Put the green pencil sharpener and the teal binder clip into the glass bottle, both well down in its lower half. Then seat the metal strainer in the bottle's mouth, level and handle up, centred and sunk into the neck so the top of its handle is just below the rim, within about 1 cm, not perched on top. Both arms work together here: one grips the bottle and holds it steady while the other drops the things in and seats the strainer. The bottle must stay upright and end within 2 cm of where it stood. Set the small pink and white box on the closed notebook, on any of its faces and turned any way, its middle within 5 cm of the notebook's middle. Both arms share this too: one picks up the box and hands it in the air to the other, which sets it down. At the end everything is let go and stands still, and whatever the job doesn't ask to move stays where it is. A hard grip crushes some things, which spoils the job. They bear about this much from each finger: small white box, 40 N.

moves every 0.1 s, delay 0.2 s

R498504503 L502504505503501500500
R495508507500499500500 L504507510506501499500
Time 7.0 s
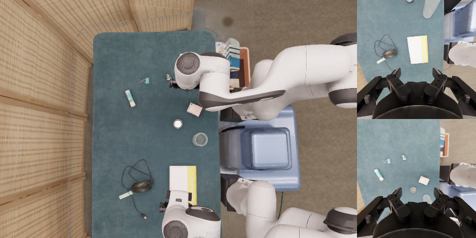C584 R513755315503600502600497497085e630669309 L505757192502600499600498490085e621669183

R490518515500497500500 L507515519512503499500
R486524520500497500500 L509520525516504499500
R485528522500497500500 L510523528519504498500
R486528521500496501500 L510523527518504498500
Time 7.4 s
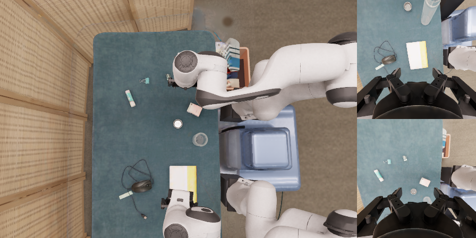C584 R510761320503600501600497499085e625667309 L507762199504599514599498487085e620669180

R491517513 L505513517511503499500
R492518513500498501500 L504514517511503498500
R489521515500497500500 L506515522514504497500
R490521515 L506516518512503498500
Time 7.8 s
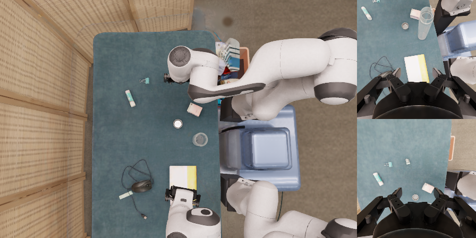C584 R506769326502600501600498503085e616664311 L510768207507595531598499482085e618669176

R490523515500498500493 L505516517511502498500
R489521515500497501493 L507514522514503497500
R492520514500498500495 L506515518512503497500
R491524515500497500466 L504517518511503498500
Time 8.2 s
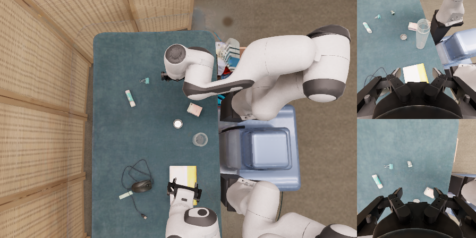C584 R502778332501600501600499507078e606662312 L514775216514585550597498476085e612667172

R489523513500496501466 L506515523514503497500
R492521512500498500470 L506515518511502497500
R491524513500498500479 L505518517511503497500
R489523513500497501488 L506514523515504497500
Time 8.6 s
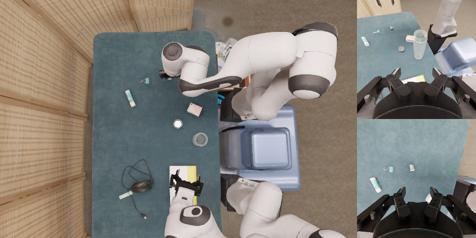C584 R499788338502600501599498511056e596662314 L517782224519576563596498472085e600665171

R492520511 L505514517511503497500
R493524511499498500500 L503517517510502497500
R490523511499497500500 L505512524515503496500
R493520510 L506515516511503496500
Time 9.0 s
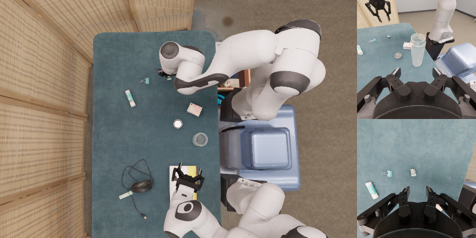C584 R496796342501600501599499514044e584663316 L519787231525563573595500468085e586663175

R493522509500498500500 L504518516509503496500
R494518506500497501500 L504508521513502496500
R495519507 L507514517511502496500
R495518507 L503516514507502497500
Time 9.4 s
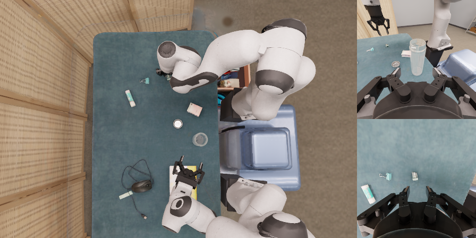C584 R493804345501600500598499517044e576664317 L523791238531549581593499464085e573663183

R495511505500499500500 L501505514508502498500
R497511504499498500500 L504507512508502498500
R498511504 L504510509506501498500
R497509503 L501506508505501498500
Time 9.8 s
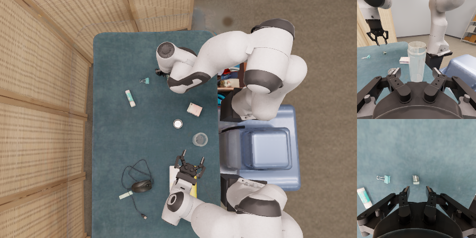C584 R492811347501600500598499520044e569666318 L526797245537536586592500461085e558667194

R497505501 L500503505503501499500
R498505501500499501500 L500503504503501499500
R499506502 L501503506503500499500
R499507502 L502505506503500498500
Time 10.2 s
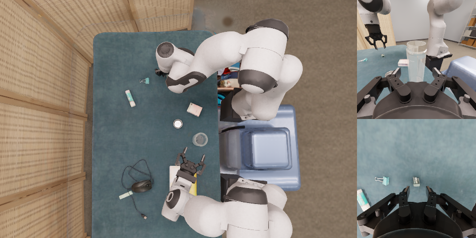C584 R491813348501600500598499520044e566668319 L526798247538531587591500460085e552670199

R499507501 L502505506503501498500
R498504501 L500503504
R499502501 L499502501
hold
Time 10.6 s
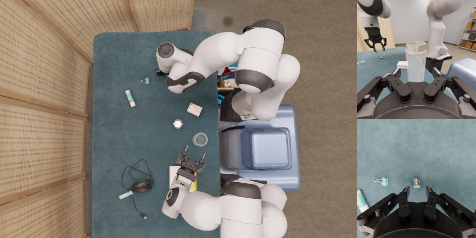C584 R491815348500600500598500521044e564668319 L527800250540526588591500459085e549672202

hold
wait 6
R499509500500498500500 L502503505
R499517499500496500500 L504506510
R499525499500495500500 L507510516
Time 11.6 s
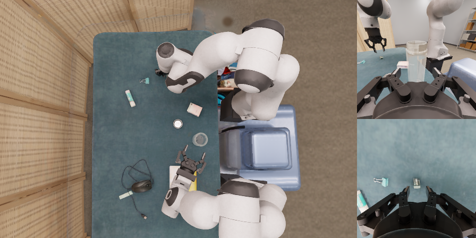C584 R491816349500600500598500521044e563669319 L527800250540526588591500459085e548673203

R498525500500495500500 L508513518
R498519500500496500500 L508513518
R498515500500497500500 L508512517
R499508499500498500460 L506509514
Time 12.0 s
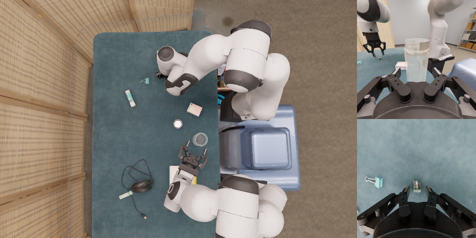C584 R491825348500600500596500528044e555673321 L530803256540526588591500459085e547675206

R499505500500499500460 L504508512
R500501501500499500460 L502506507
R500500500500500500468 L502505505
R500500500500500500476 L501504503500500500460
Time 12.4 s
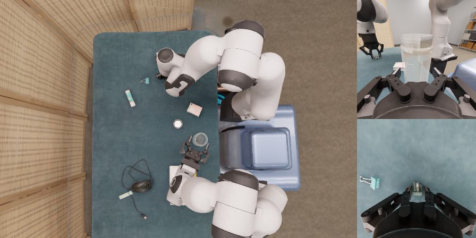C584 R490829348501600500595500531028e552675322 L533806262540526588591500459085e546676209

R500500500500500500476 L501503503500500500460
R501491498500500500476 L501503502500500500460
R502483497 L500502501500500500460
R505470492500499500490 L500502500500500500460
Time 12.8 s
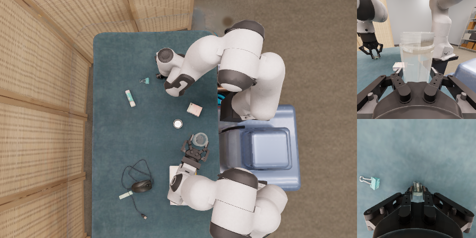C584 R490829348500600500595500531023e554674321 L533807263540526588591500459063e545677210

R507465489500497500490 L500502500500501500460
R508466488500497499490 L500502500500501500460
R509469486501496499490
R510471483501495499490 L500502500
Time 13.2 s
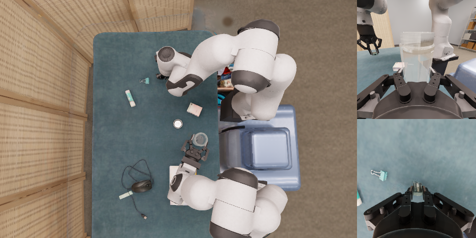C584 R491818345500600499594501533023e563669319 L533807263540525588591500459063e545677210

R512471479500494500490 L500502499
R509482488500497500490 L500502499
R509484488500497500490 L500502499
R510483482501495499490 L500502499
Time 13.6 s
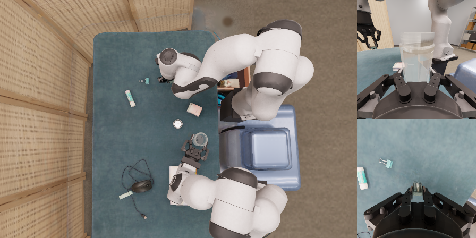C584 R494806338500600500592500540023e577664316 L533807263540525588591500459063e545677211

R513473474500494500490 L500502499
R509481484500497500490 L500502499
R511487486500497500490 L500502499
R511487480501495499490 L500502499
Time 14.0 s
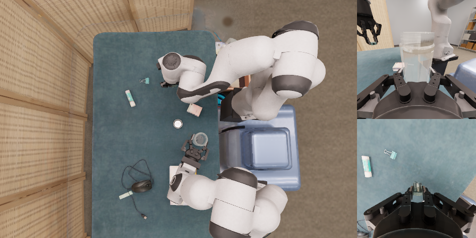C584 R498798331500600500589500546023e588662314 L533807263540525588591500459063e545677211

R514478470501493500490 L500502499
R510483482500497500490 L500502499
R511489485500497500490 L500502499
R512490480500495499490 L500502499
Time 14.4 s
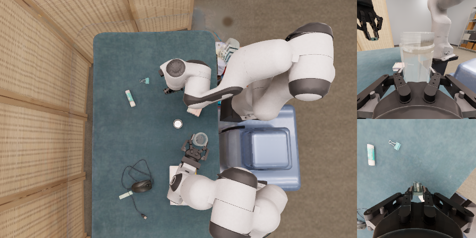C584 R502791322500600500585500552023e599662313 L533807263540525588591500459063e545677211

R516482468500494500490 L500502499
R511486480 L500502499
R511491483500497500490 L500502499
R512492478500495499490 L500502499
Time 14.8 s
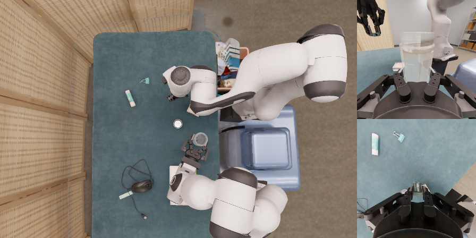C584 R506786313500600500581500558023e608663312 L533807263540525588591500459063e545677211

R516486466500494499490 L500502499
R511489479 L500502499
R511494482500497500490 L500502499
R513495477500495500490 L500502499
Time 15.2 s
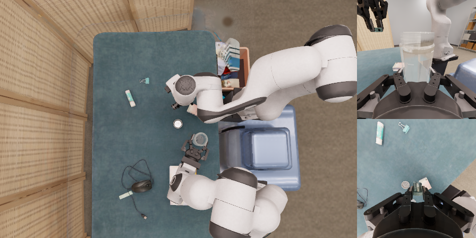C584 R511781303500600501577500564023e617664312 L533807263540525588591500459063e545677211

R517490465500494500490 L500502499
R512492479 L500502499
R510496483499497500490 L500502499
R513498477499495500490 L500502499
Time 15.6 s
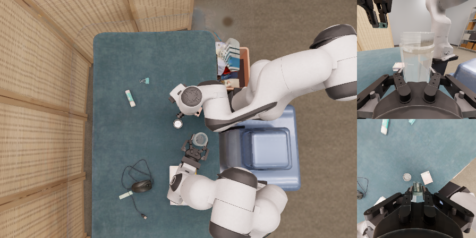C584 R516778293500600501573500569023e623666314 L533807263540525588591500459063e545677211

R517494465500494500490 L500502499
R513495478 L500502499
R510498482500497500490 L500502499
R512501477499495500490
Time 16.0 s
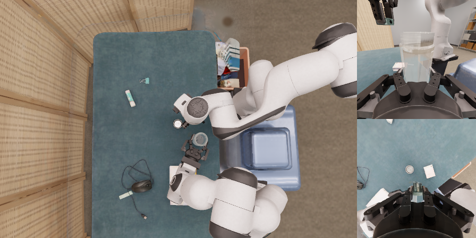C584 R520777284500600500568500573023e626667316 L533807263540525588591500459063e545677211

R518500465500494500490 L500502499
R512500478 L500502499
R509501484500498500490 L500502499
R508502484 L500502499
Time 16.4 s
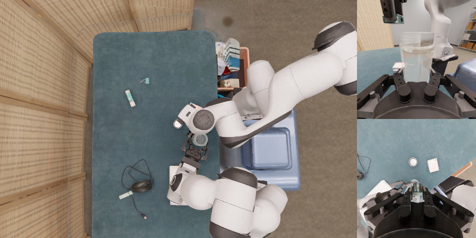C584 R525777273500600500563500578023e626668317 L533807263540525588591500459063e545677211

R511503479500497499490 L500502499
R508503482 L500502499
R505502488500499500490 L500502499
R504501491 L500502499
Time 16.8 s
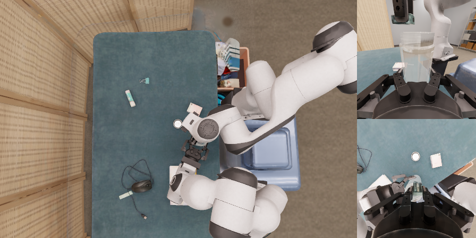C584 R529778266501600500560499580023e626668318 L533807263540525588591500459063e545677211

R505501492 L500502499
R504502493 L500502499
R504502493 L500502499
R504502493500499500490 L500502499
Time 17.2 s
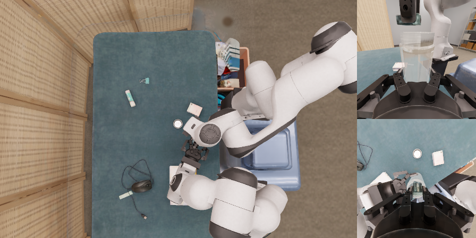C584 R530779263500600501559500581023e625667318 L533807263540525588591500459063e545677211

R504501493 L500502499
R503501494 L500502499
R502501496 L500502499
L500502499
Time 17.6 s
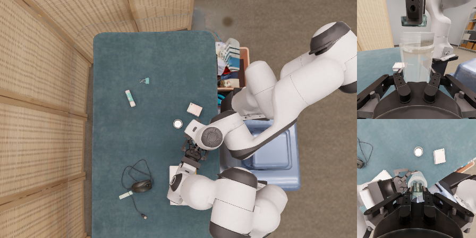C584 R532779260500600501558500581023e624667318 L533807263540525588591500459063e545677211

L500502499
L500502499
L500502499
L500502499
L500502499
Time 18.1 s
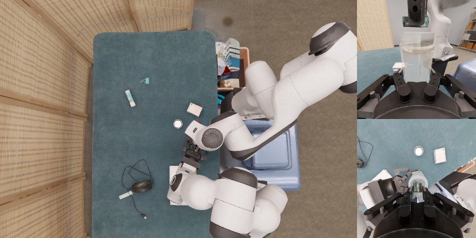C584 R532779260500600501558500581023e624667317 L533807263540525588591500459063e545677211

L500502499
R499503501 L500502499
R499505502 L500502499
R499504502500500500527 L500502499
R500500501500500500527
R500498501500500500527 L500502499
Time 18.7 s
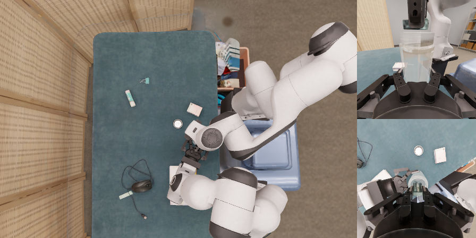C584 R532781260500600500559500581023e623667317 L533807263540525588591500459063e545677211

R500498501500500500519 L500502499
R495497508500498500511 L500502499
R489496514 L500502499
R481495523500496500500 L500502499
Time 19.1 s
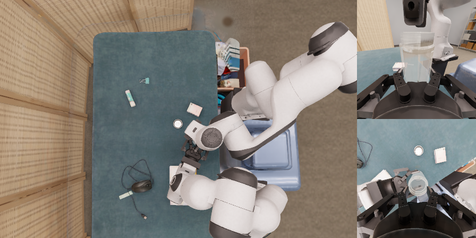C584 R531780260500600500558500582051e623667317 L533807263540525588591500459063e545677211

R477494527500495500500 L500502499
R478495526500495500500 L500502499
R478496525501495499500 L500502499
R478497525501495499500 L500502499
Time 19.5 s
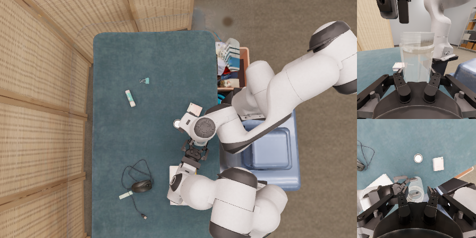C584 R523778270500600500553501585051e622666317 L533807263540525588591500459063e545677211

R475496527500495500500 L500502499
R475497529500495500500 L500502499
R476498528500495500500 L500502499
R476499527500495500500 L500502499
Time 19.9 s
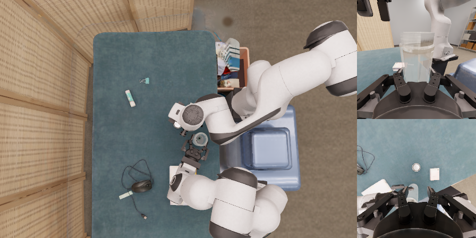C584 R515777280500600500547500588051e618665316 L533807263540525588591500459063e545677211

R475500527500495500500 L500502499
R476501527501494500500 L500502499
R476502527501494500500 L500502499
R475503527500495500500 L500502499
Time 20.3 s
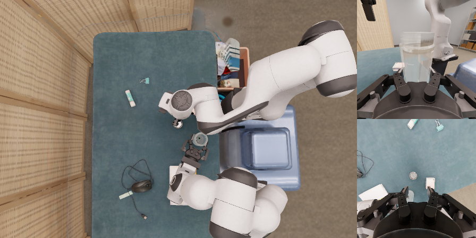C584 R504776292500600500539500592051e610663315 L533807263540525588591500459063e545677211

R475504528500495500500 L500502499
R475505527500495500500 L500502499
R476507526500495500500 L500502499
R477508526500495500500 L500502499
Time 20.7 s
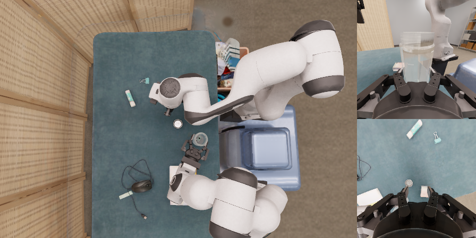C584 R494778303500600500532500595051e601662315 L533807263540525588591500459063e545677211

R477509527501495500500 L500502499
R476511526501495500500 L500502499
R477513525500495500500 L500502499
R477514525500495500500 L500502499
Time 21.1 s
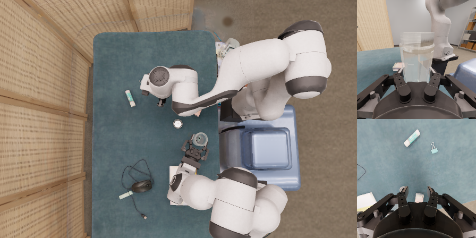C584 R485781314500600501525499597051e590662314 L533807263540525588591500459063e545677211

R478516524499494500500 L500502499
R479518523500494500500 L500502499
R480520522500495500500 L500502499
R480522521500495500500 L500502499
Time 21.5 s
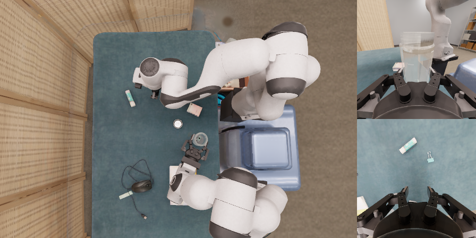C584 R477788324500600500517500599051e578664314 L533807263540525588591500459063e545677211

R481524519499495500500 L500502499
R481525519499495500500 L500502499
R483527518500495500500 L500502499
R484527516500495500500 L500502499
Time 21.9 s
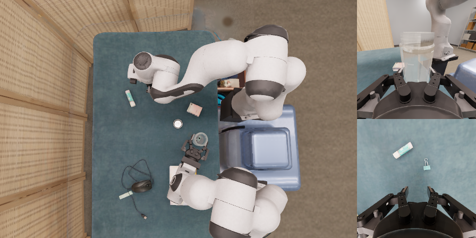C584 R470798332501600500510499600051e565668313 L533807263540525588591500459063e545677211

R485529515499495500500 L500502499
R486527513499496501500 L500502499
R488523511 L500502499
R492518506500498500500 L500502499
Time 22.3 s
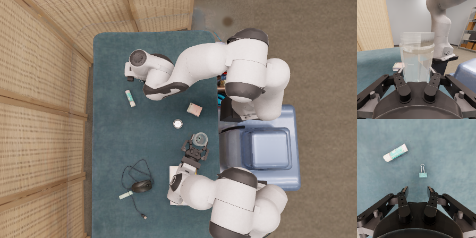C584 R464809339501600500503500600051e553674314 L533807263540525588591500459063e545677211

R493515504 L500502499
R493512505499498500500 L500502499
R495509504 L500502499
R497507503 L500502499
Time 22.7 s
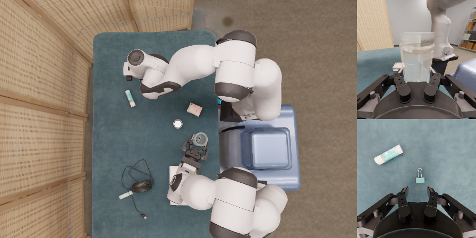C584 R462815341501600501500499600051e547677314 L533807263540525588591500459063e545677211

R497506502 L500502499
R496507502 L500502499
R496508503 L500502499
R496508502 L500502499
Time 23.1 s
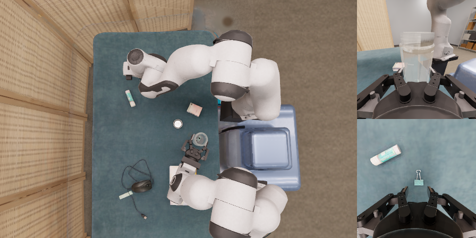C584 R461818343501600500500500600051e545679315 L533807263540525588591500459063e545677211

R497506501 L500502499
R498503500 L500502499
L500502499
L500502499
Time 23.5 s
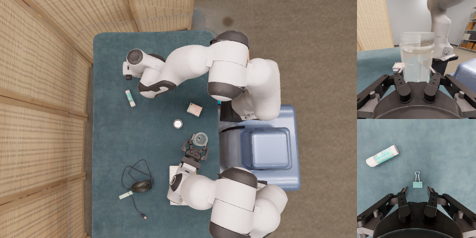C584 R460820344501600500500500600051e543681316 L533807263540525588591500459063e545677211

L500502499
L500502499
L500502499
L500502499
L500502499
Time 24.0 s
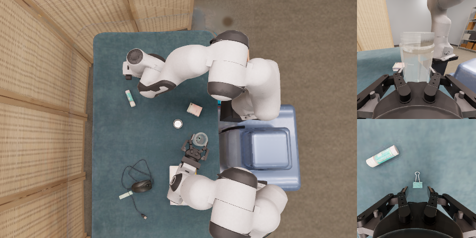C584 R459820343501600500500500600051e542682316 L533807263540525588591500459063e545677211

R499506500 L500502499
R499512500 L500502499
R498517500 L500502499
R498517500500501500500 L500502499
R498513500 L500502499
R499510500 L500502499
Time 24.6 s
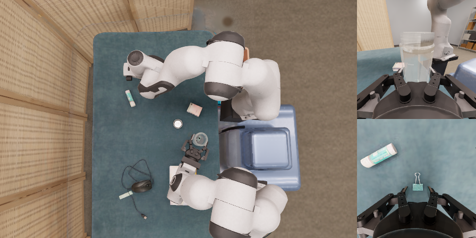C584 R459826343501600500500500600051e540684316 L533807263540525588591500459063e545677211

R499506500500501501460 L500502499
R499503500500501501460 L500502499
R500501500500500500460 L500502499
R501501500500500499461 L500502499
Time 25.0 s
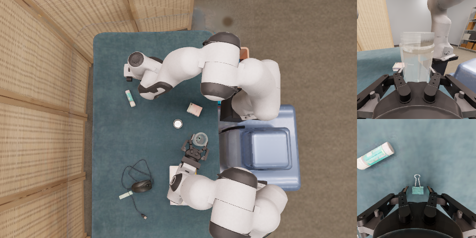C584 R459829343500600500501500600043e538686317 L533807263540525588591500459063e545677211

R501500500500500499470 L500502499
R500501500501500500471 L500502499
R502492499501500500471 L500502499
R503484498 L500502499
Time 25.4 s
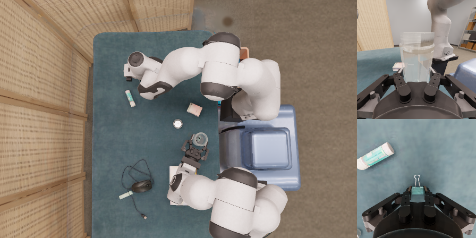C584 R459829343500600500501500600029e539685317 L533807263540525588591500459063e545677211

R509465491500501497490 L500502499
R514454486500503494490 L500502499
R520451479500504489490 L500502499
R523456476500505486490 L500502499
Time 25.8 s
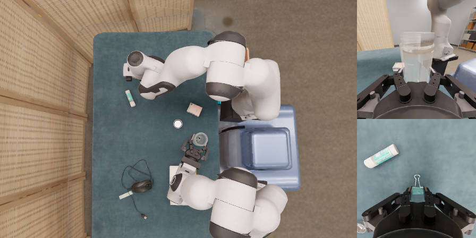C584 R461818340504600499503500600029e544680315 L533807263540525588591500459063e545677211

R526461474499506484490 L500502499
R525462472499507485490 L500502499
R529464470499507485490 L500502499
R530466468499506485490 L500502499
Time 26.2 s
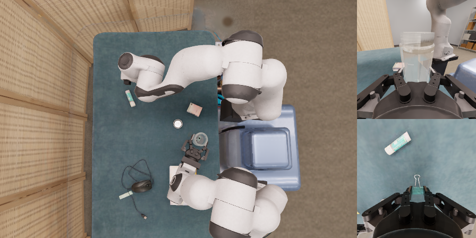C584 R470803330522598497510501599029e553674312 L533807263540525588591500459063e545677211

R531469466498506485490 L500502499
R530470465497506485490 L500502499
R527476469496506487490 L500502499
R523481473497505489490 L500502499
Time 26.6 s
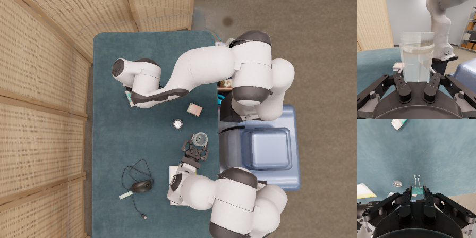C584 R483790317542590492520500598029e559670311 L533807263540525588591500459063e545677211

R521484476498504491490 L500502499
R522484474498504490490 L500502499
R522484473497504490490 L500502499
R522485474496505490490 L500502499
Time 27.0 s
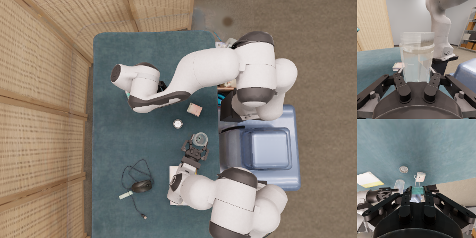C584 R493782305555582485526500596029e561669310 L533807263540525588591500459063e545677211

R522486474497505491490 L500502499
R523486473497504491490 L500502499
R524487472497504491490 L500502499
R524490473496505491490 L500502499
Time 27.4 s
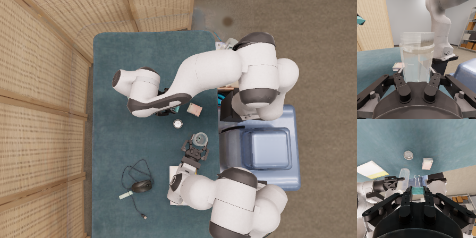C584 R503776293566571477533500594029e562669309 L533807263540525588591500459063e545677211

R524491474496505491490 L500502499
R524491473496504491490 L500502499
R524492471496504491490 L500502499
R524493471496504491490 L500502499
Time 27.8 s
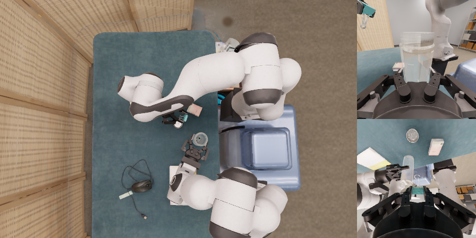C584 R511773284573561470539500592029e564668308 L533807263540525588591500459063e545677211

R524494473496505491490 L500502499
R522496475496504493490 L500502499
R519498478497503495490
R516499482498502496490 L500502499
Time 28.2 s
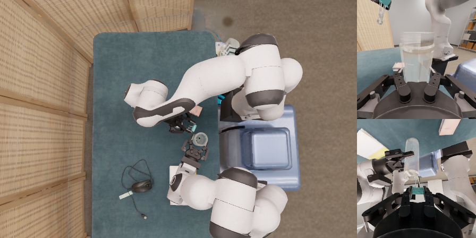C584 R521770272578550462544500590029e565668307 L533807263540525588591500459063e545677211

R511499486499502497490 L500502499
R509499490499501498490 L500502499
R507499492 L500502499
R506499493499501499490 L500502499
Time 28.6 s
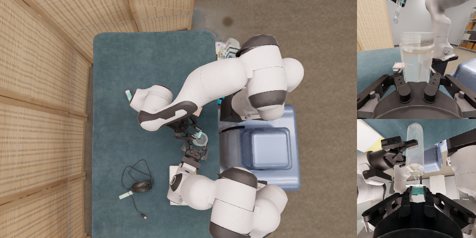C584 R527770265580544458546500589029e566667306 L533807263540525588591500459063e545677211

R505499493 L500502499
R506500494 L500502499
R506500494 L500502499
R506499493 L500502499
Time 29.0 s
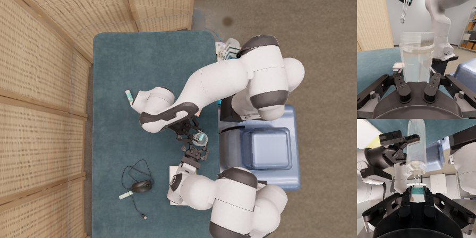C584 R529770263580542457547500588029e567667306 L533807263540525588591500459063e545677211

R505499495 L500502499
R503499497 L500502499
R502499499 L500502499
L500502499
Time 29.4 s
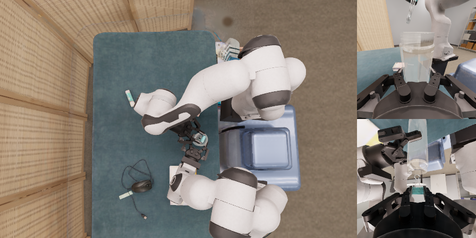C584 R531770261580542457547500588029e568667306 L533807263540525588591500459063e545677211

L500502499
L500502499
L500502499
L500502499
L500502499
L500502499
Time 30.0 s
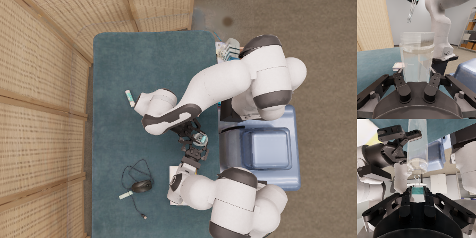C584 R531770261580542457547500588029e568666306 L533807263540525588591500459063e545677211

L500502499
R500506500 L500502499
R500511500 L500502499
R500516500 L500502499
R499517500 L500502499
R499514500 L500502499
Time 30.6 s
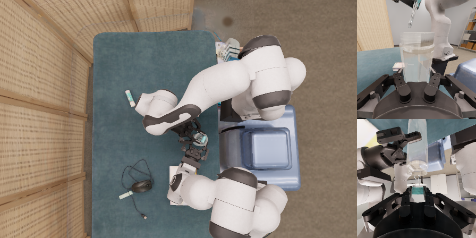C584 R531773261580543457547500588029e567667306 L533807263540525588591500459063e545677211

R499512499 L500502499
R499507499 L500502499
R499504499 L500502499
R500500500500500500518 L500502499
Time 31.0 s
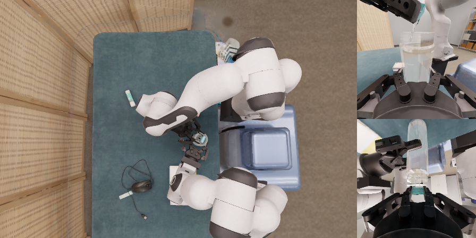C584 R531778261580543457547500588029e564668305 L533807263540525588591500459063e545677211

R499498500500500500518 L500502499
R500498500500500500518 L500502499
R500499500500500500511 L500502499
R496498504501499502500 L500502499
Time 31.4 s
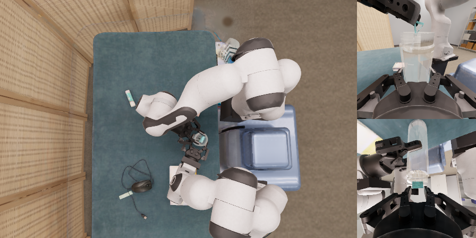C584 R531778261580543457548500588040e564668305 L533807263540525588591500459063e545677211

R492497507502498505500 L500502499
R484495514505495510500 L500502499
R480496519508494514500 L500502499
R477502521509494516500 L500502499
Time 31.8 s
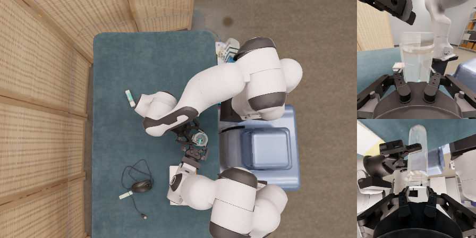C584 R528777263577550461545501589046e566667305 L533807263540525588591500459063e545677211

R478508520508494516500 L500502499
R479516519507494516495 L500502499
R480520518507493517495 L500502499
R484522516506493517500 L500502499
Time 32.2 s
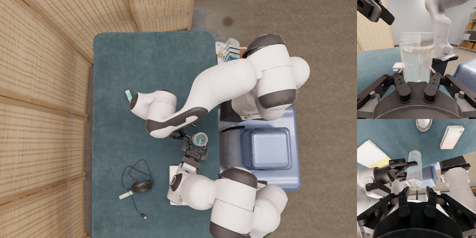C584 R517780271565571474537500593045e572665306 L533807263540525588591500459063e545677211

R485524514506494517500 L500502499
R486527513506494517500 L500502499
R487529513506494517500 L500502499
R490529510505494517500 L500502499
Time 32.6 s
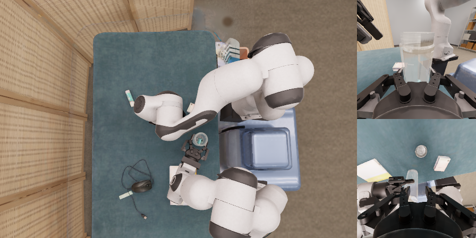C584 R511788276549585484530500595042e575664306 L533807263540525588591500459063e545677211

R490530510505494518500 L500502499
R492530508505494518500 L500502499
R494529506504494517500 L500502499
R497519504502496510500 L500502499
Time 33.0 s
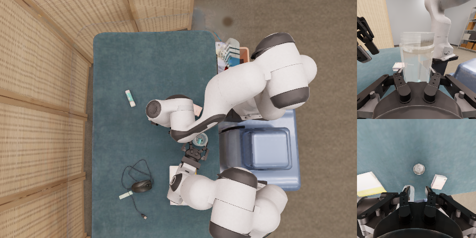C584 R506800281527596494522500598042e578664306 L533807263540525588591500459063e545677211

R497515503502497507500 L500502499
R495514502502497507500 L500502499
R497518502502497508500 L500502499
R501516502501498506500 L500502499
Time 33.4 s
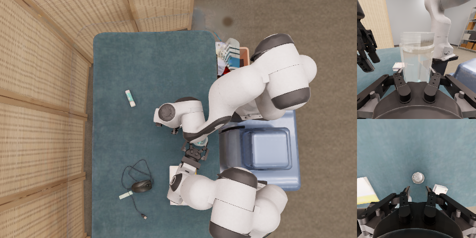C584 R504808282512599498516500599042e578664306 L533807263540525588591500459063e545677211

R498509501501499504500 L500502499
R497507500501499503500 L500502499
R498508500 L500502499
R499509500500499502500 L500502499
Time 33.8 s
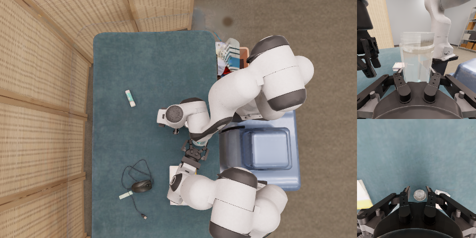C584 R503813282504600499514500599042e575664305 L533807263540525588591500459063e545677211

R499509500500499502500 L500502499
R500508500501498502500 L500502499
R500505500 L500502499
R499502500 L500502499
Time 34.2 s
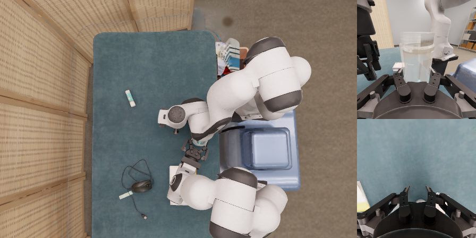C584 R503816283501600500513500599042e573665304 L533807263540525588591500459063e545677211

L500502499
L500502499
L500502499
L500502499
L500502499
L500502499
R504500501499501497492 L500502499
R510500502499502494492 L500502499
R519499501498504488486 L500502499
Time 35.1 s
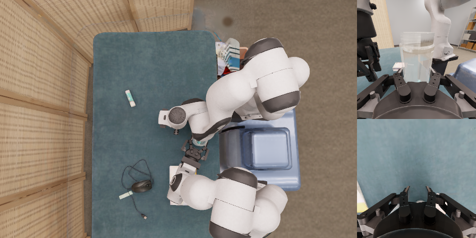C584 R503817283501600500512499599040e572665304 L533807263540525588591500459063e545677211

R525497501497506484492 L500502499
R528497500495506481494 L500502499
R525499500495505483500 L500502499
R516501499497503490500 L500502499
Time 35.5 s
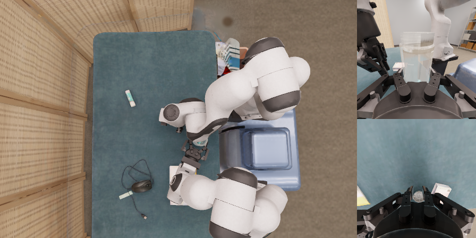C584 R512817284520598497519499598025e572665304 L533807263540525588591500459063e545677211

R512502497498503493500 L500502499
R514501497498503492500 L500502499
R515502498497503492500 L500502499
R509502499498502494500 L500502499
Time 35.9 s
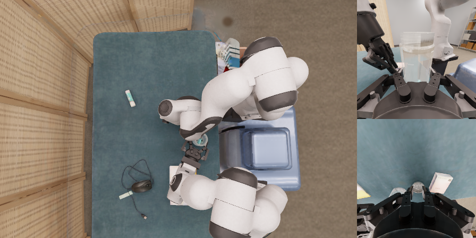C584 R521817284537593491525499597025e570666304 L533807263540525588591500459063e545677211

R508501499498501496500 L500502499
R507500497499501497500 L500502499
R506501497499501498500 L500502499
R508502498499501497500 L500502499
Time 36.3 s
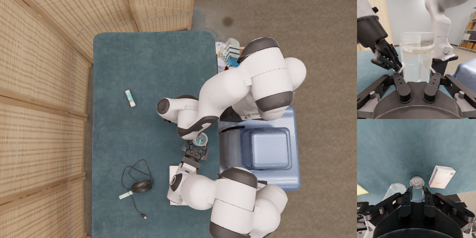C584 R524818284542590489527500596025e568667304 L533807263540525588591500459063e545677211

R508502498499501497500 L500502499
R506501498 L500502499
R502500499 L500502499
L500502499
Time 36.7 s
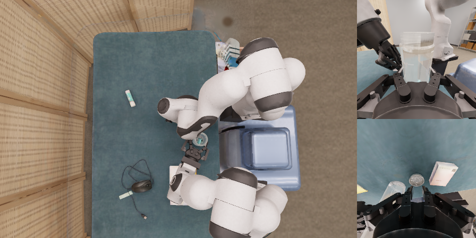C584 R527819283545588488527499596025e568667304 L533807263540525588591500459063e545677211

L500502499
L500502499
L500502499
L500502499
L500502499
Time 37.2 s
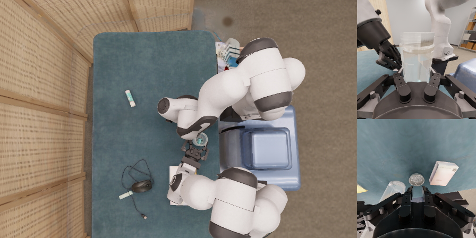C584 R527819283545588488528499596025e567667304 L533807263540525588591500459063e545677211

L500502499
L500502499
L500502499
R500504499500500500493 L500502499
R500507499500500500493 L500502499
R500511498500500500495 L500502499
R499512499 L500502499
R498510498 L500502499
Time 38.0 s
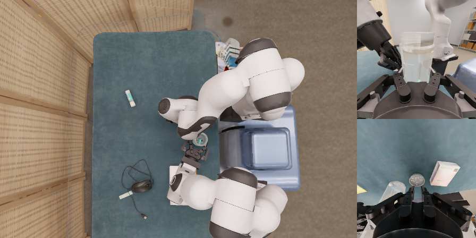C584 R527820283545588487528500596018e567667304 L533807263540525588591500459063e545677211

R498508499 L500502499
R499505499500500500482 L500502499
R499503499500500500482 L500502499
R499502499500500500485 L500502499
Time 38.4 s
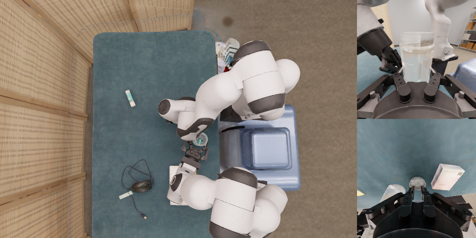C584 R527824283545588487528500596015e563669303 L533807263540525588591500459063e545677211

R499502500500500500494 L500502499
R500501500 L500502499
L500502499
R500493500 L500502499
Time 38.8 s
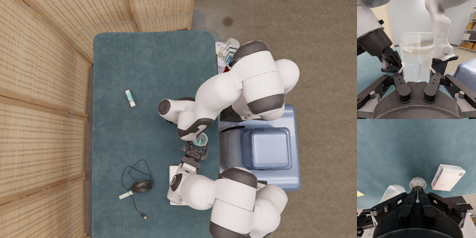C584 R527824282545588487528500596002e564668303 L533807263540525588591500459063e545677211

R500484500 L500502499
R500463500 L500502499
R501450501500501499498 L500502499
R502443501 L500502499
R502445500500501499498 L500502499
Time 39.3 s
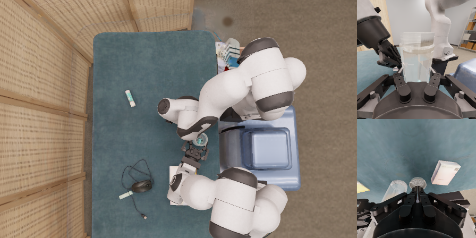C584 R526815282545588487528500596002e571666305 L533807263540525588591500459063e545677211

R502446498501501500498 L500502499
R502445496 L500502499
R503446493501501499498 L500502499
R504447490501502499498 L500502499
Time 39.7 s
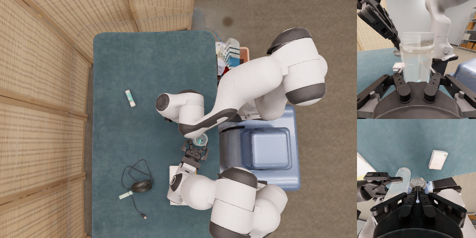C584 R527789280544588485530501595002e592662310 L533807263540525588591500459063e545677211

R506458479 L500502499
R509466469 L500502499
R510489466501501499498 L500502499
R506502474 L500502499
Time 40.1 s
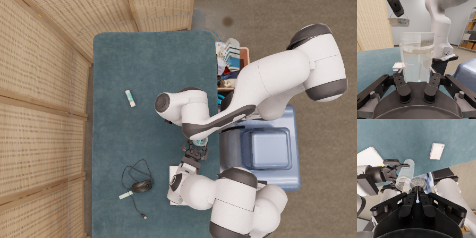C584 R529771272544588485531500595002e603662312 L533807263540525588591500459063e545677211

R505510482 L500502499
R503507485 L500502499
R503502490 L500502499
R501504495 L500502499
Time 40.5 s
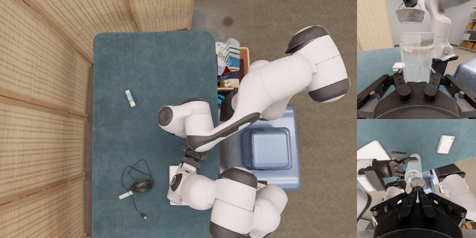C584 R531773263545588485532500595002e603662311 L533807263540525588591500459063e545677211

R501507497 L500502499
R501509496 L500502499
R501508495 L500502499
R501506496 L500502499
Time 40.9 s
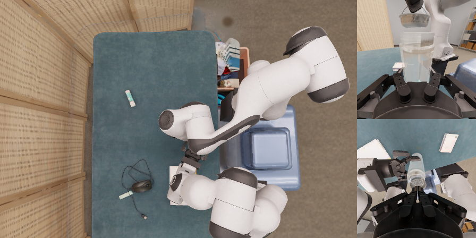C584 R532775261545588485532499595002e602662310 L533807263540525588591500459063e545677211

R501504498 L500502499
R501504499 L500502499
R500505499 L500502499
R500505499 L500502499
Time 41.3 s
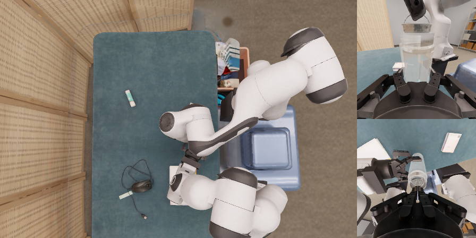C584 R532777260545588485532500595002e600662310 L533807263540525588591500459063e545677211

R500502499 L500502499
L500502499
L500502499
L500502499
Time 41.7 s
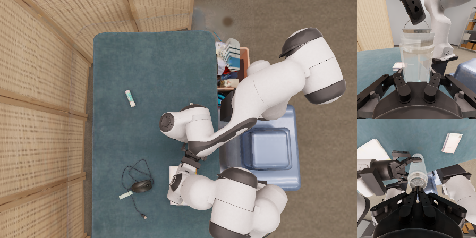C584 R532778260545588485533499595002e599662309 L533807263540525588591500459063e545677211

L500502499
L500502499
L500502499
L500502499
L500502499
L500502499
R501501501 L500502499
R502501501 L500502499
R502503501 L500502499
R501504500 L500502499
R500507500 L500502499
R500509500 L500502499
R500508500 L500502499
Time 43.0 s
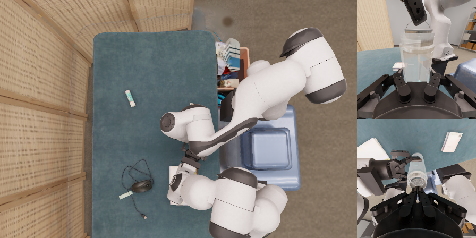C584 R532779260545588485533499595002e600662310 L533807263540525588591500459063e545677211

R500510500 L500502499
R500513500 L500502499
R500500500 L500502499
hold
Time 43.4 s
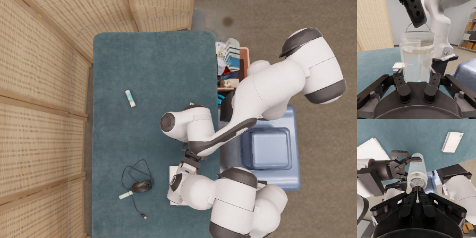C584 R532780260545588485533500594002e599662310 L533807263540525588591500459063e545677211

hold
hold
hold
L500502499
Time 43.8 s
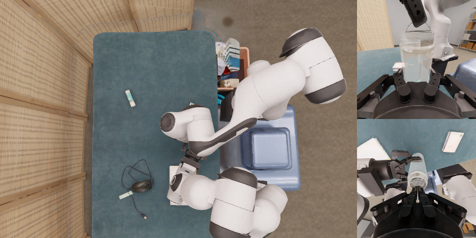C584 R532779260545588485533500595002e599662310 L533807263540525588591500459063e545677211

L500502499
R499500500 L500502499
R497499500 L500502499
R497500500 L500502499
R498501499 L500502499
R499504499 L500502499
R499506499 L500502499
R498508499 L500502499
R499511499 L500502499
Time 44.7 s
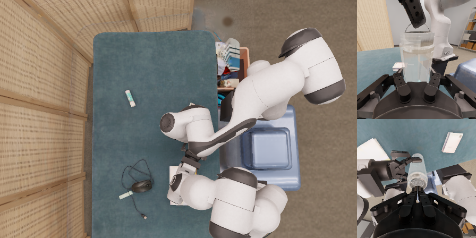C584 R532780260545588485532499595002e598662309 L533807263540525588591500459063e545677211

R499512500500500498498 L500502499
R500511500 L500502499
R499506499 L499502499
R500505500 L499502499
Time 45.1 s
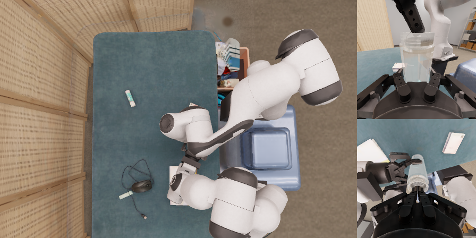C584 R532783260546588486532498595002e596662308 L533807263540525588591500458063e545677211

R500508500 L499502499
R500511500 L499502499
R500512500 L499502499
R500507499 L499502499
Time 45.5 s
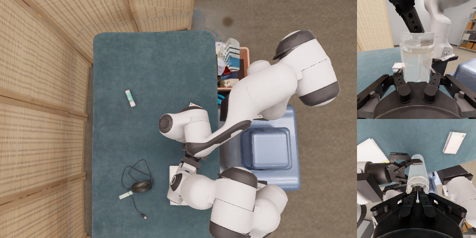C584 R532785260546587486532498595003e595662308 L533807263540525588591500458063e545677211

R500500500 L499502499
L499502499
L499502499
L499502499
R500499500500500500514 L499502499
R500498500500500500509 L499502499
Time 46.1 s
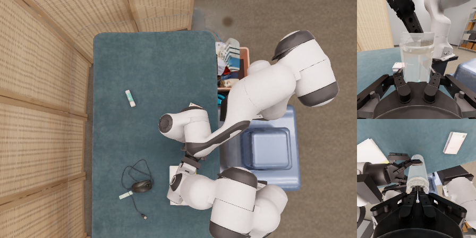C584 R532785260547587486532498595002e594662308 L533807263540525588591500458063e545677211

R500498500500500500507 L499502499
R500498500 L499502499
R500495500 L499502499
R500491500 L499502499
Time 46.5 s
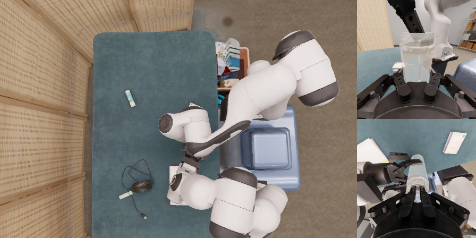C584 R532784260547587486532498595011e595662308 L533807263540525588591500458063e545677211

R499483503 L499502499499500501522
R498479506500500501500 L499502499499500501522
R495483520501501504500 L499502499499500501522
R494489531502501507500 L500499501500499500515
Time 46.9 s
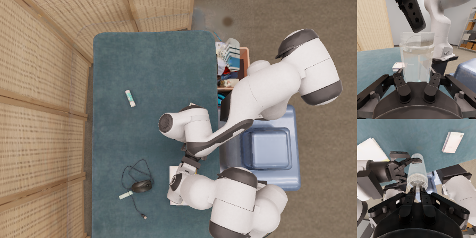C584 R532779261546588486532499595011e599662309 L533808263540526588591500458070e545677211

R496496528502501505500 L500498501500499500506
R496502525502501506522 L499498497
R493507527502501507522 L497497493
R493509535502502508519 L496496490
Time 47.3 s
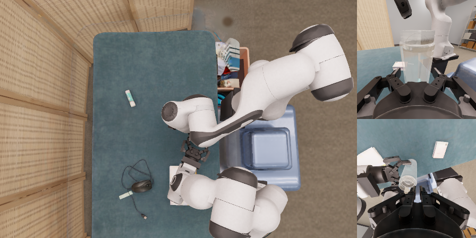C584 R530776271539591487534498594013e607662312 L533808263539526588591500459085e545677211

R495514533502501507540 L491494485
R494520528503501508538 L486491480
R494524525503501508536 L483490478
R495526523502501508529 L479491483498497500500
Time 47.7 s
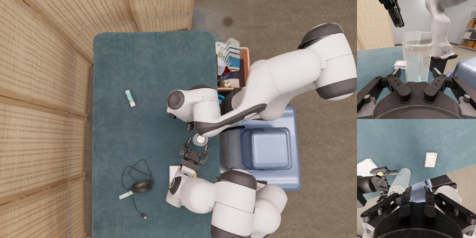C584 R527782285528596491536499593041e612663313 L529806257539527588591500459085e545676208

R495528520502501507520 L475492489496494501500
R496531518503501507512 L472492492495493502500
R495533516503501507500 L471493495494492502500
R495533514503501508500 L470495498493490502500
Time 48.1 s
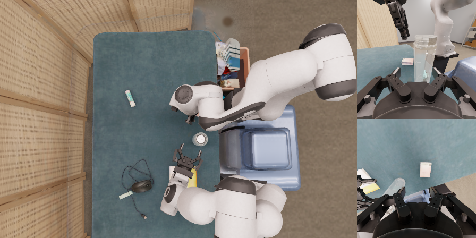C584 R525793294518598494538499593069e611663312 L519803252533531589594500466085e547674203

R496535513503501508500 L470495502492489502500
R497532512503501507500 L473495503493490502492
R496526510502501505500 L478497502494492501492
R496520508501501504500 L482499501495494500494
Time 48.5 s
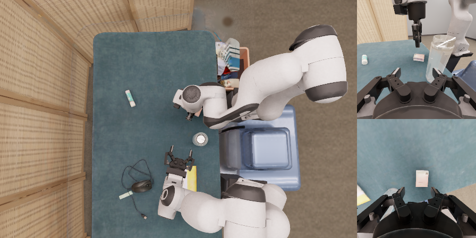C584 R524807299507600498539499592070e602662311 L507801251519541589598500479083e552671200

R497516506501501503500 L485499501496495501500
R498514505501501503500 L488498502497496501500
R498509504 L493498501498497500500
R498508503 L494499501498497500500
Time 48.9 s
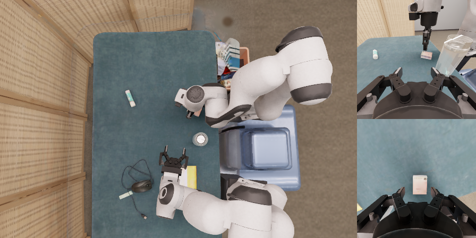C584 R523814302502600499540500591070e593662310 L500801252512547588599500486077e554669199

R498507503 L493499501499497500500
R497507504501500501500 L493499501498497500500
R497507504 L493499501
R498507504 L493498501498498500500
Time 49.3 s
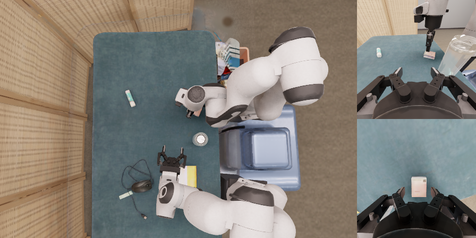C584 R523816303502600499541500591070e589662309 L498801252509548587599500490077e555669199

R499507502500500501500 L495498501499498500500
R498504502 L497499500
hold
hold
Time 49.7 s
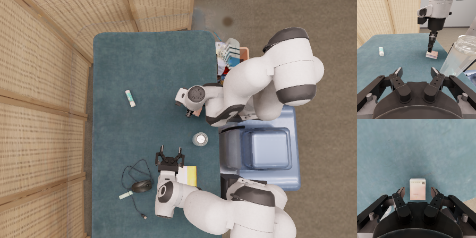C584 R523819304500600500541500591070e584662309 L495800252507550586600500492077e556669199

hold
R499507500
R499514500
R499521500
R499521500
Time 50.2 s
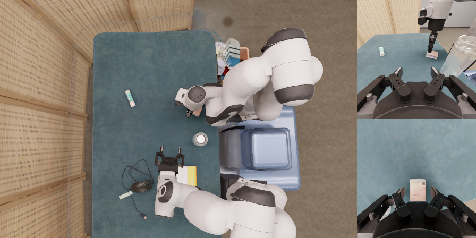C584 R523820304500600500541500591070e582663309 L495800252507550586600500492077e556669199

R499516499
R499513499
R499508500500501500475
R499505500500501500475
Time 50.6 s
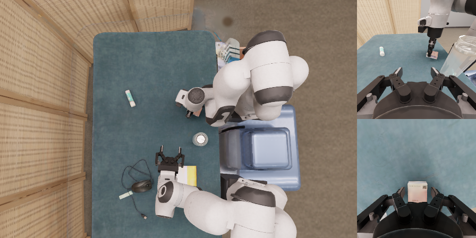C584 R523828304500600500540500591070e570666309 L495800252507550586600500492077e556669199

R499501499500500500479
R499500499500500500488
hold
hold
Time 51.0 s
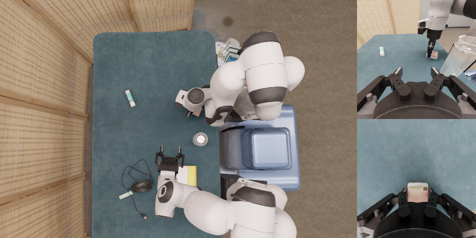C584 R523829304500600500541500591045e567667309 L495800252507550586600500492077e556669199

R495495499500501500500
R490489498500503500500
R485480497500508500500
R484476495500513500500
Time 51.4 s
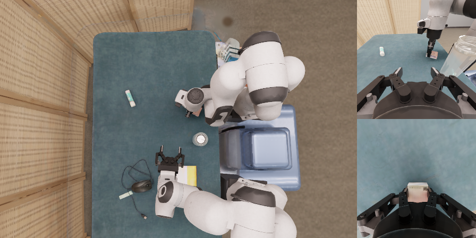C584 R521828304500600500543500590045e569666309 L495800252507550586600500492077e556669199

R485478492500516500500
R488482490500518500500
R490484488500518499500
R490484486500518499500
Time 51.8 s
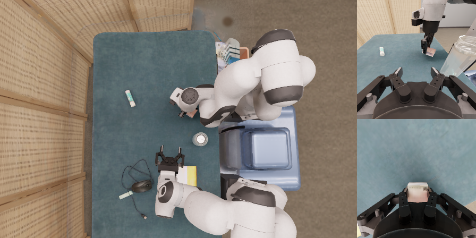C584 R514819301500600500562500578045e578664309 L495800252507550586600500492077e556669199

R489485483500518500500
R490487482500518500500
R492489482500519500500
R492489481500519500500
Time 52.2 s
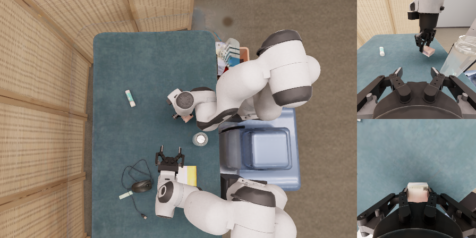C584 R510814296500600500579500562045e581663308 L495800252507550586600500492077e556669199

R492490479500518500500
R492492479500518500500
R491493479500518500500
R491495479500518499500
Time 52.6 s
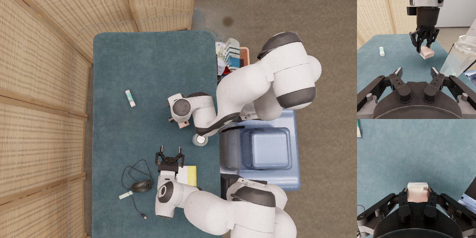C584 R507810288500600500593500537045e582663306 L495800252507550586600500492077e556669199

R491497479500518499500
R490496479500518500500
R490498481500514500500
R492499484500509500500
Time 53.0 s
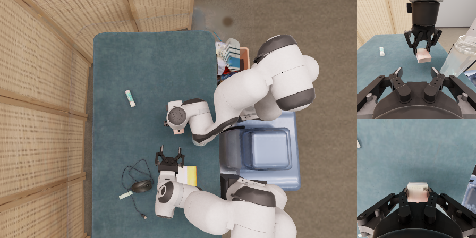C584 R503808280500600500599500511045e580663305 L495800252507550586600500492077e556669199

R492499488500507500500
R494499491501506500500
R497499494501503500500
R497500495500502500500
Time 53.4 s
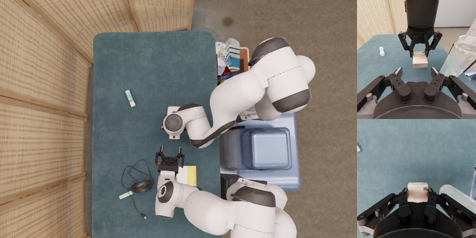C584 R499807274500600500600500497045e577664304 L495800252507550586600500492077e556669199

R497500495
R495499494
R495500493500501500500
R496500493
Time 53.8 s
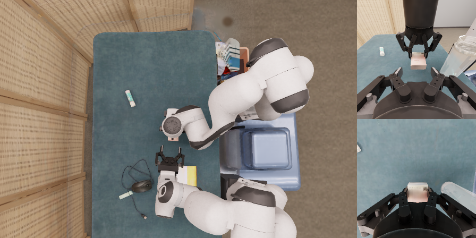C584 R498807272500600500600500494045e576664303 L495800252507550586600500492077e556669199

R498500496
hold
hold
hold
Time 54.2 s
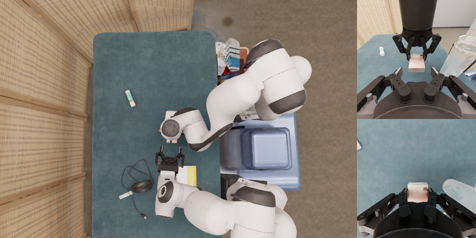C584 R497807269500600500600500493045e574665303 L495800252507550586600500492077e556669199

L501503506500500500493
L501506512500500500493
L501509514
L500509512
L499506509
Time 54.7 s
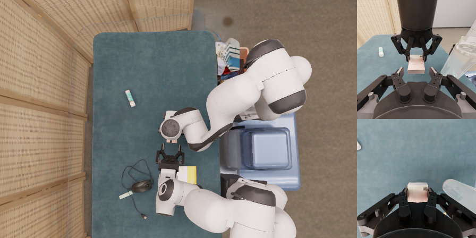C584 R497807269500600500600500493045e574665303 L496802256507550586600500492069e555669200

L499505507
L499505507
L499505507
L500505507
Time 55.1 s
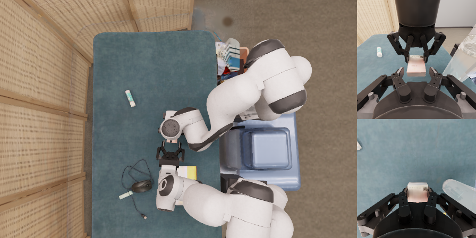C584 R497807269500600500600500493045e574665303 L496803258507550586600500492069e554670202

L500504504
L499503503500499500477
L498502502500499500477
L499502502500500500480
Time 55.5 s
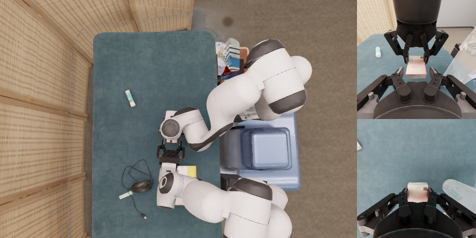C584 R497807269500600500600500493045e574665303 L496804260506550586600500493066e553671204

L500502501500500500490
L500502501
L500502501
L500502501
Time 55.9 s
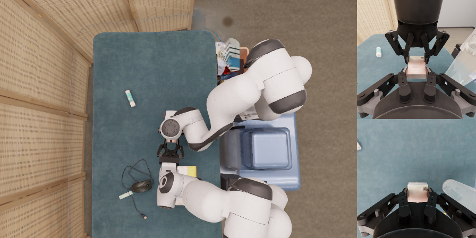C584 R497807270500600500600500493045e574665303 L496804261506550586600500493046e553671204

hold
hold
hold
hold
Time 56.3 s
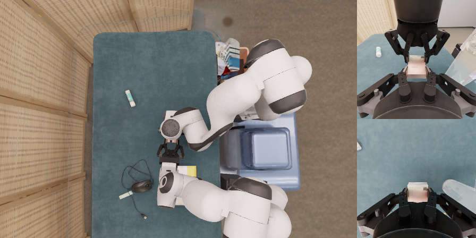C584 R497807270500600500600500493045e574665303 L496805261506550586600500493046e553671204

hold
R500499499500501499527
R500498499500501499527
R500498500500500500524
R501500502500500500515
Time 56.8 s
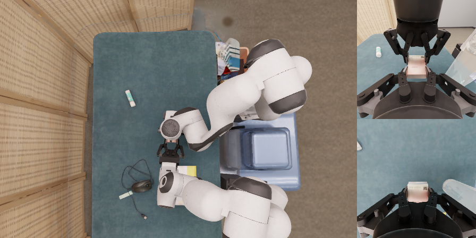C584 R497807269500600500600500493057e574665303 L496805261506550587600500493046e553671204

R502498504500500500506 L499500490
R501496504 L499500482499501500500
R501491506 L501500470
R501489508 L502499466501502500500
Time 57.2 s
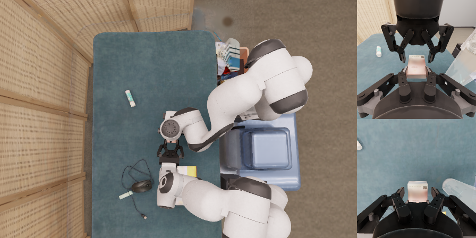C584 R497806269500600500600500493072e576665303 L496805259506550586600500493046e552671204

R501488509 L503499467
R502488509 L504500467500502500500
R502488509 L505502467
R502487509 L506502465500502500500
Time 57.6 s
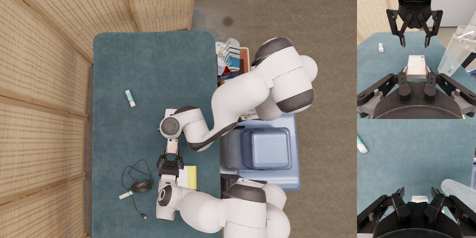C584 R497801271500600500600500493072e581663304 L496806244508550586600500491046e551671199

R502487508 L507502464501502500500
R502488508 L508504465
R502490508 L508505467500502500500
R501493507 L509506467500503500500
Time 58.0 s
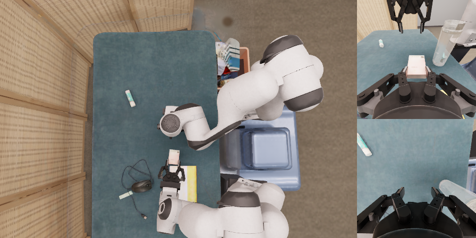C584 R497795274500600500600500493072e586662305 L499807230509550586599500489046e549671195

R501496505 L510507467
R501497504 L509508467501502500500
R501498504 L510511468
R501499503 L510512469500502500500
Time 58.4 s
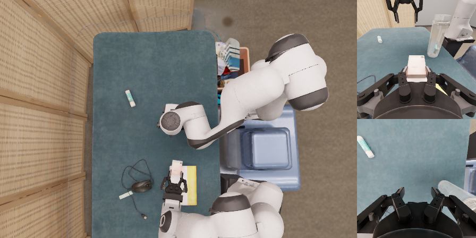C584 R497792275500600500600500493072e589662305 L503810216511550586599500487046e544674192

R501501502 L511514470500503500500
R501501502 L509514475
L506514479
L505513484
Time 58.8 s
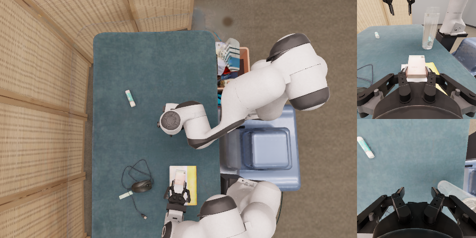C584 R497792275500600500600500493072e589662305 L506815205513551585599501485046e539677190

L504509488500502499500
L503507491
L502505494
L503505495
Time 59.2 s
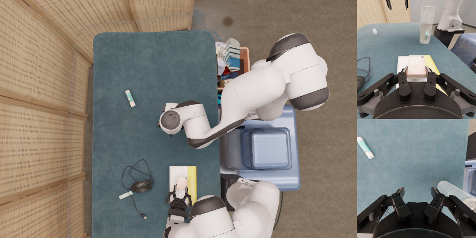C584 R497792276500600500600500493072e589662305 L508820198515551585599500483046e533682189

L503505495
L501505495
L501505496
L501505496
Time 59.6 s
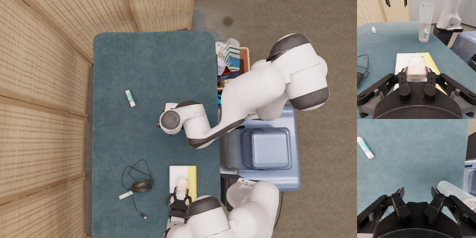C584 R497792276500600500600500493072e589662305 L509823196515551585599500483046e530684188

L502504497
L502504497
L501503498
L501503498
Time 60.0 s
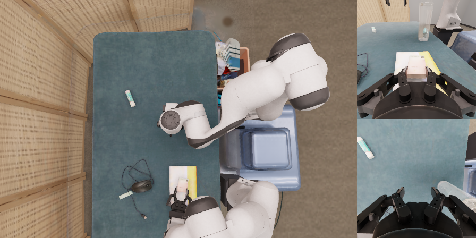C584 R497792276500600500600500493072e589662305 L509823195515550585599500483046e529685188

L501503498
L501503498
L501503498
L501502498
L501502498
L501502498500501500529
L501502499500501500529
L500501500500500500526
L498500500500500501517
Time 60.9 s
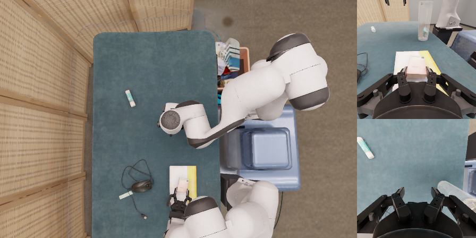C584 R497792276500600500600500493072e589662305 L510824195516550585598500482058e529686187

L499498502501500500507
L500498501
hold
hold
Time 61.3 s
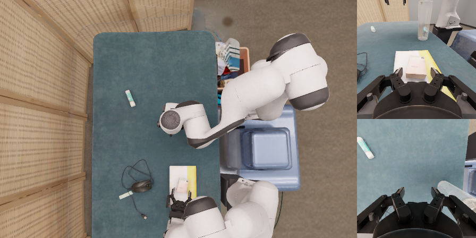C584 R497792276500600500600500493072e589662305 L509824195515550585598500482075e528686187

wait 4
L500494499
L500489498
L499475494
L499466491
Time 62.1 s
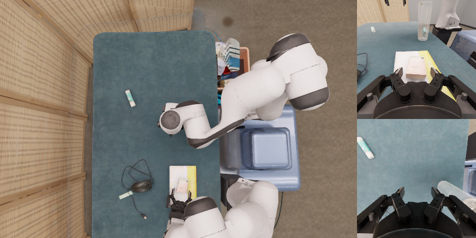C584 R497792276500600500600500493072e589662305 L509822194516550585598500482075e531684186

L499461490
L500462491
L501474495
L500483497
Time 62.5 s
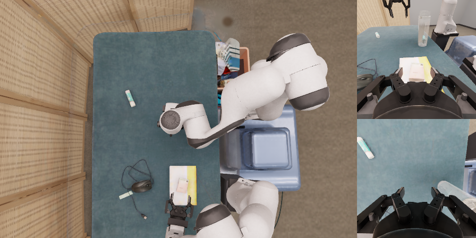C584 R497792276500600500600500493072e589662305 L508808190515550585598500482075e540676183

L501495499
hold
hold
hold
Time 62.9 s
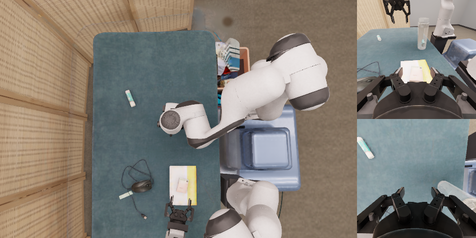C584 R497792276500600500600500493072e589662305 L508804189515550585598500482075e546672182

hold
hold
hold
hold
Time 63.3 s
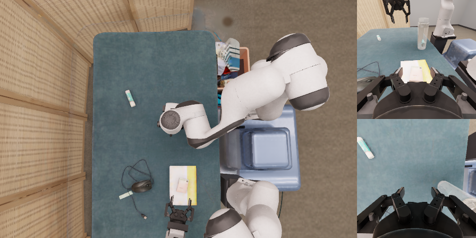C584 R497792276500600500600500493072e589662305 L509804189515550585598500482075e546672182

hold
hold
hold
hold
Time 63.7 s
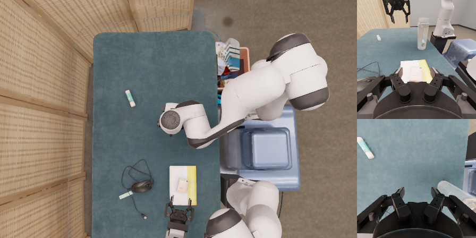C584 R497792276500600500600500493072e589662305 L509804189516550585598500482075e546672182

hold
hold
hold
hold
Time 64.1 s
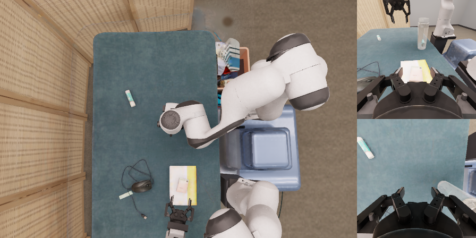C584 R497792276500600500600500493072e589662305 L509804189515550585598500482075e546672182

done
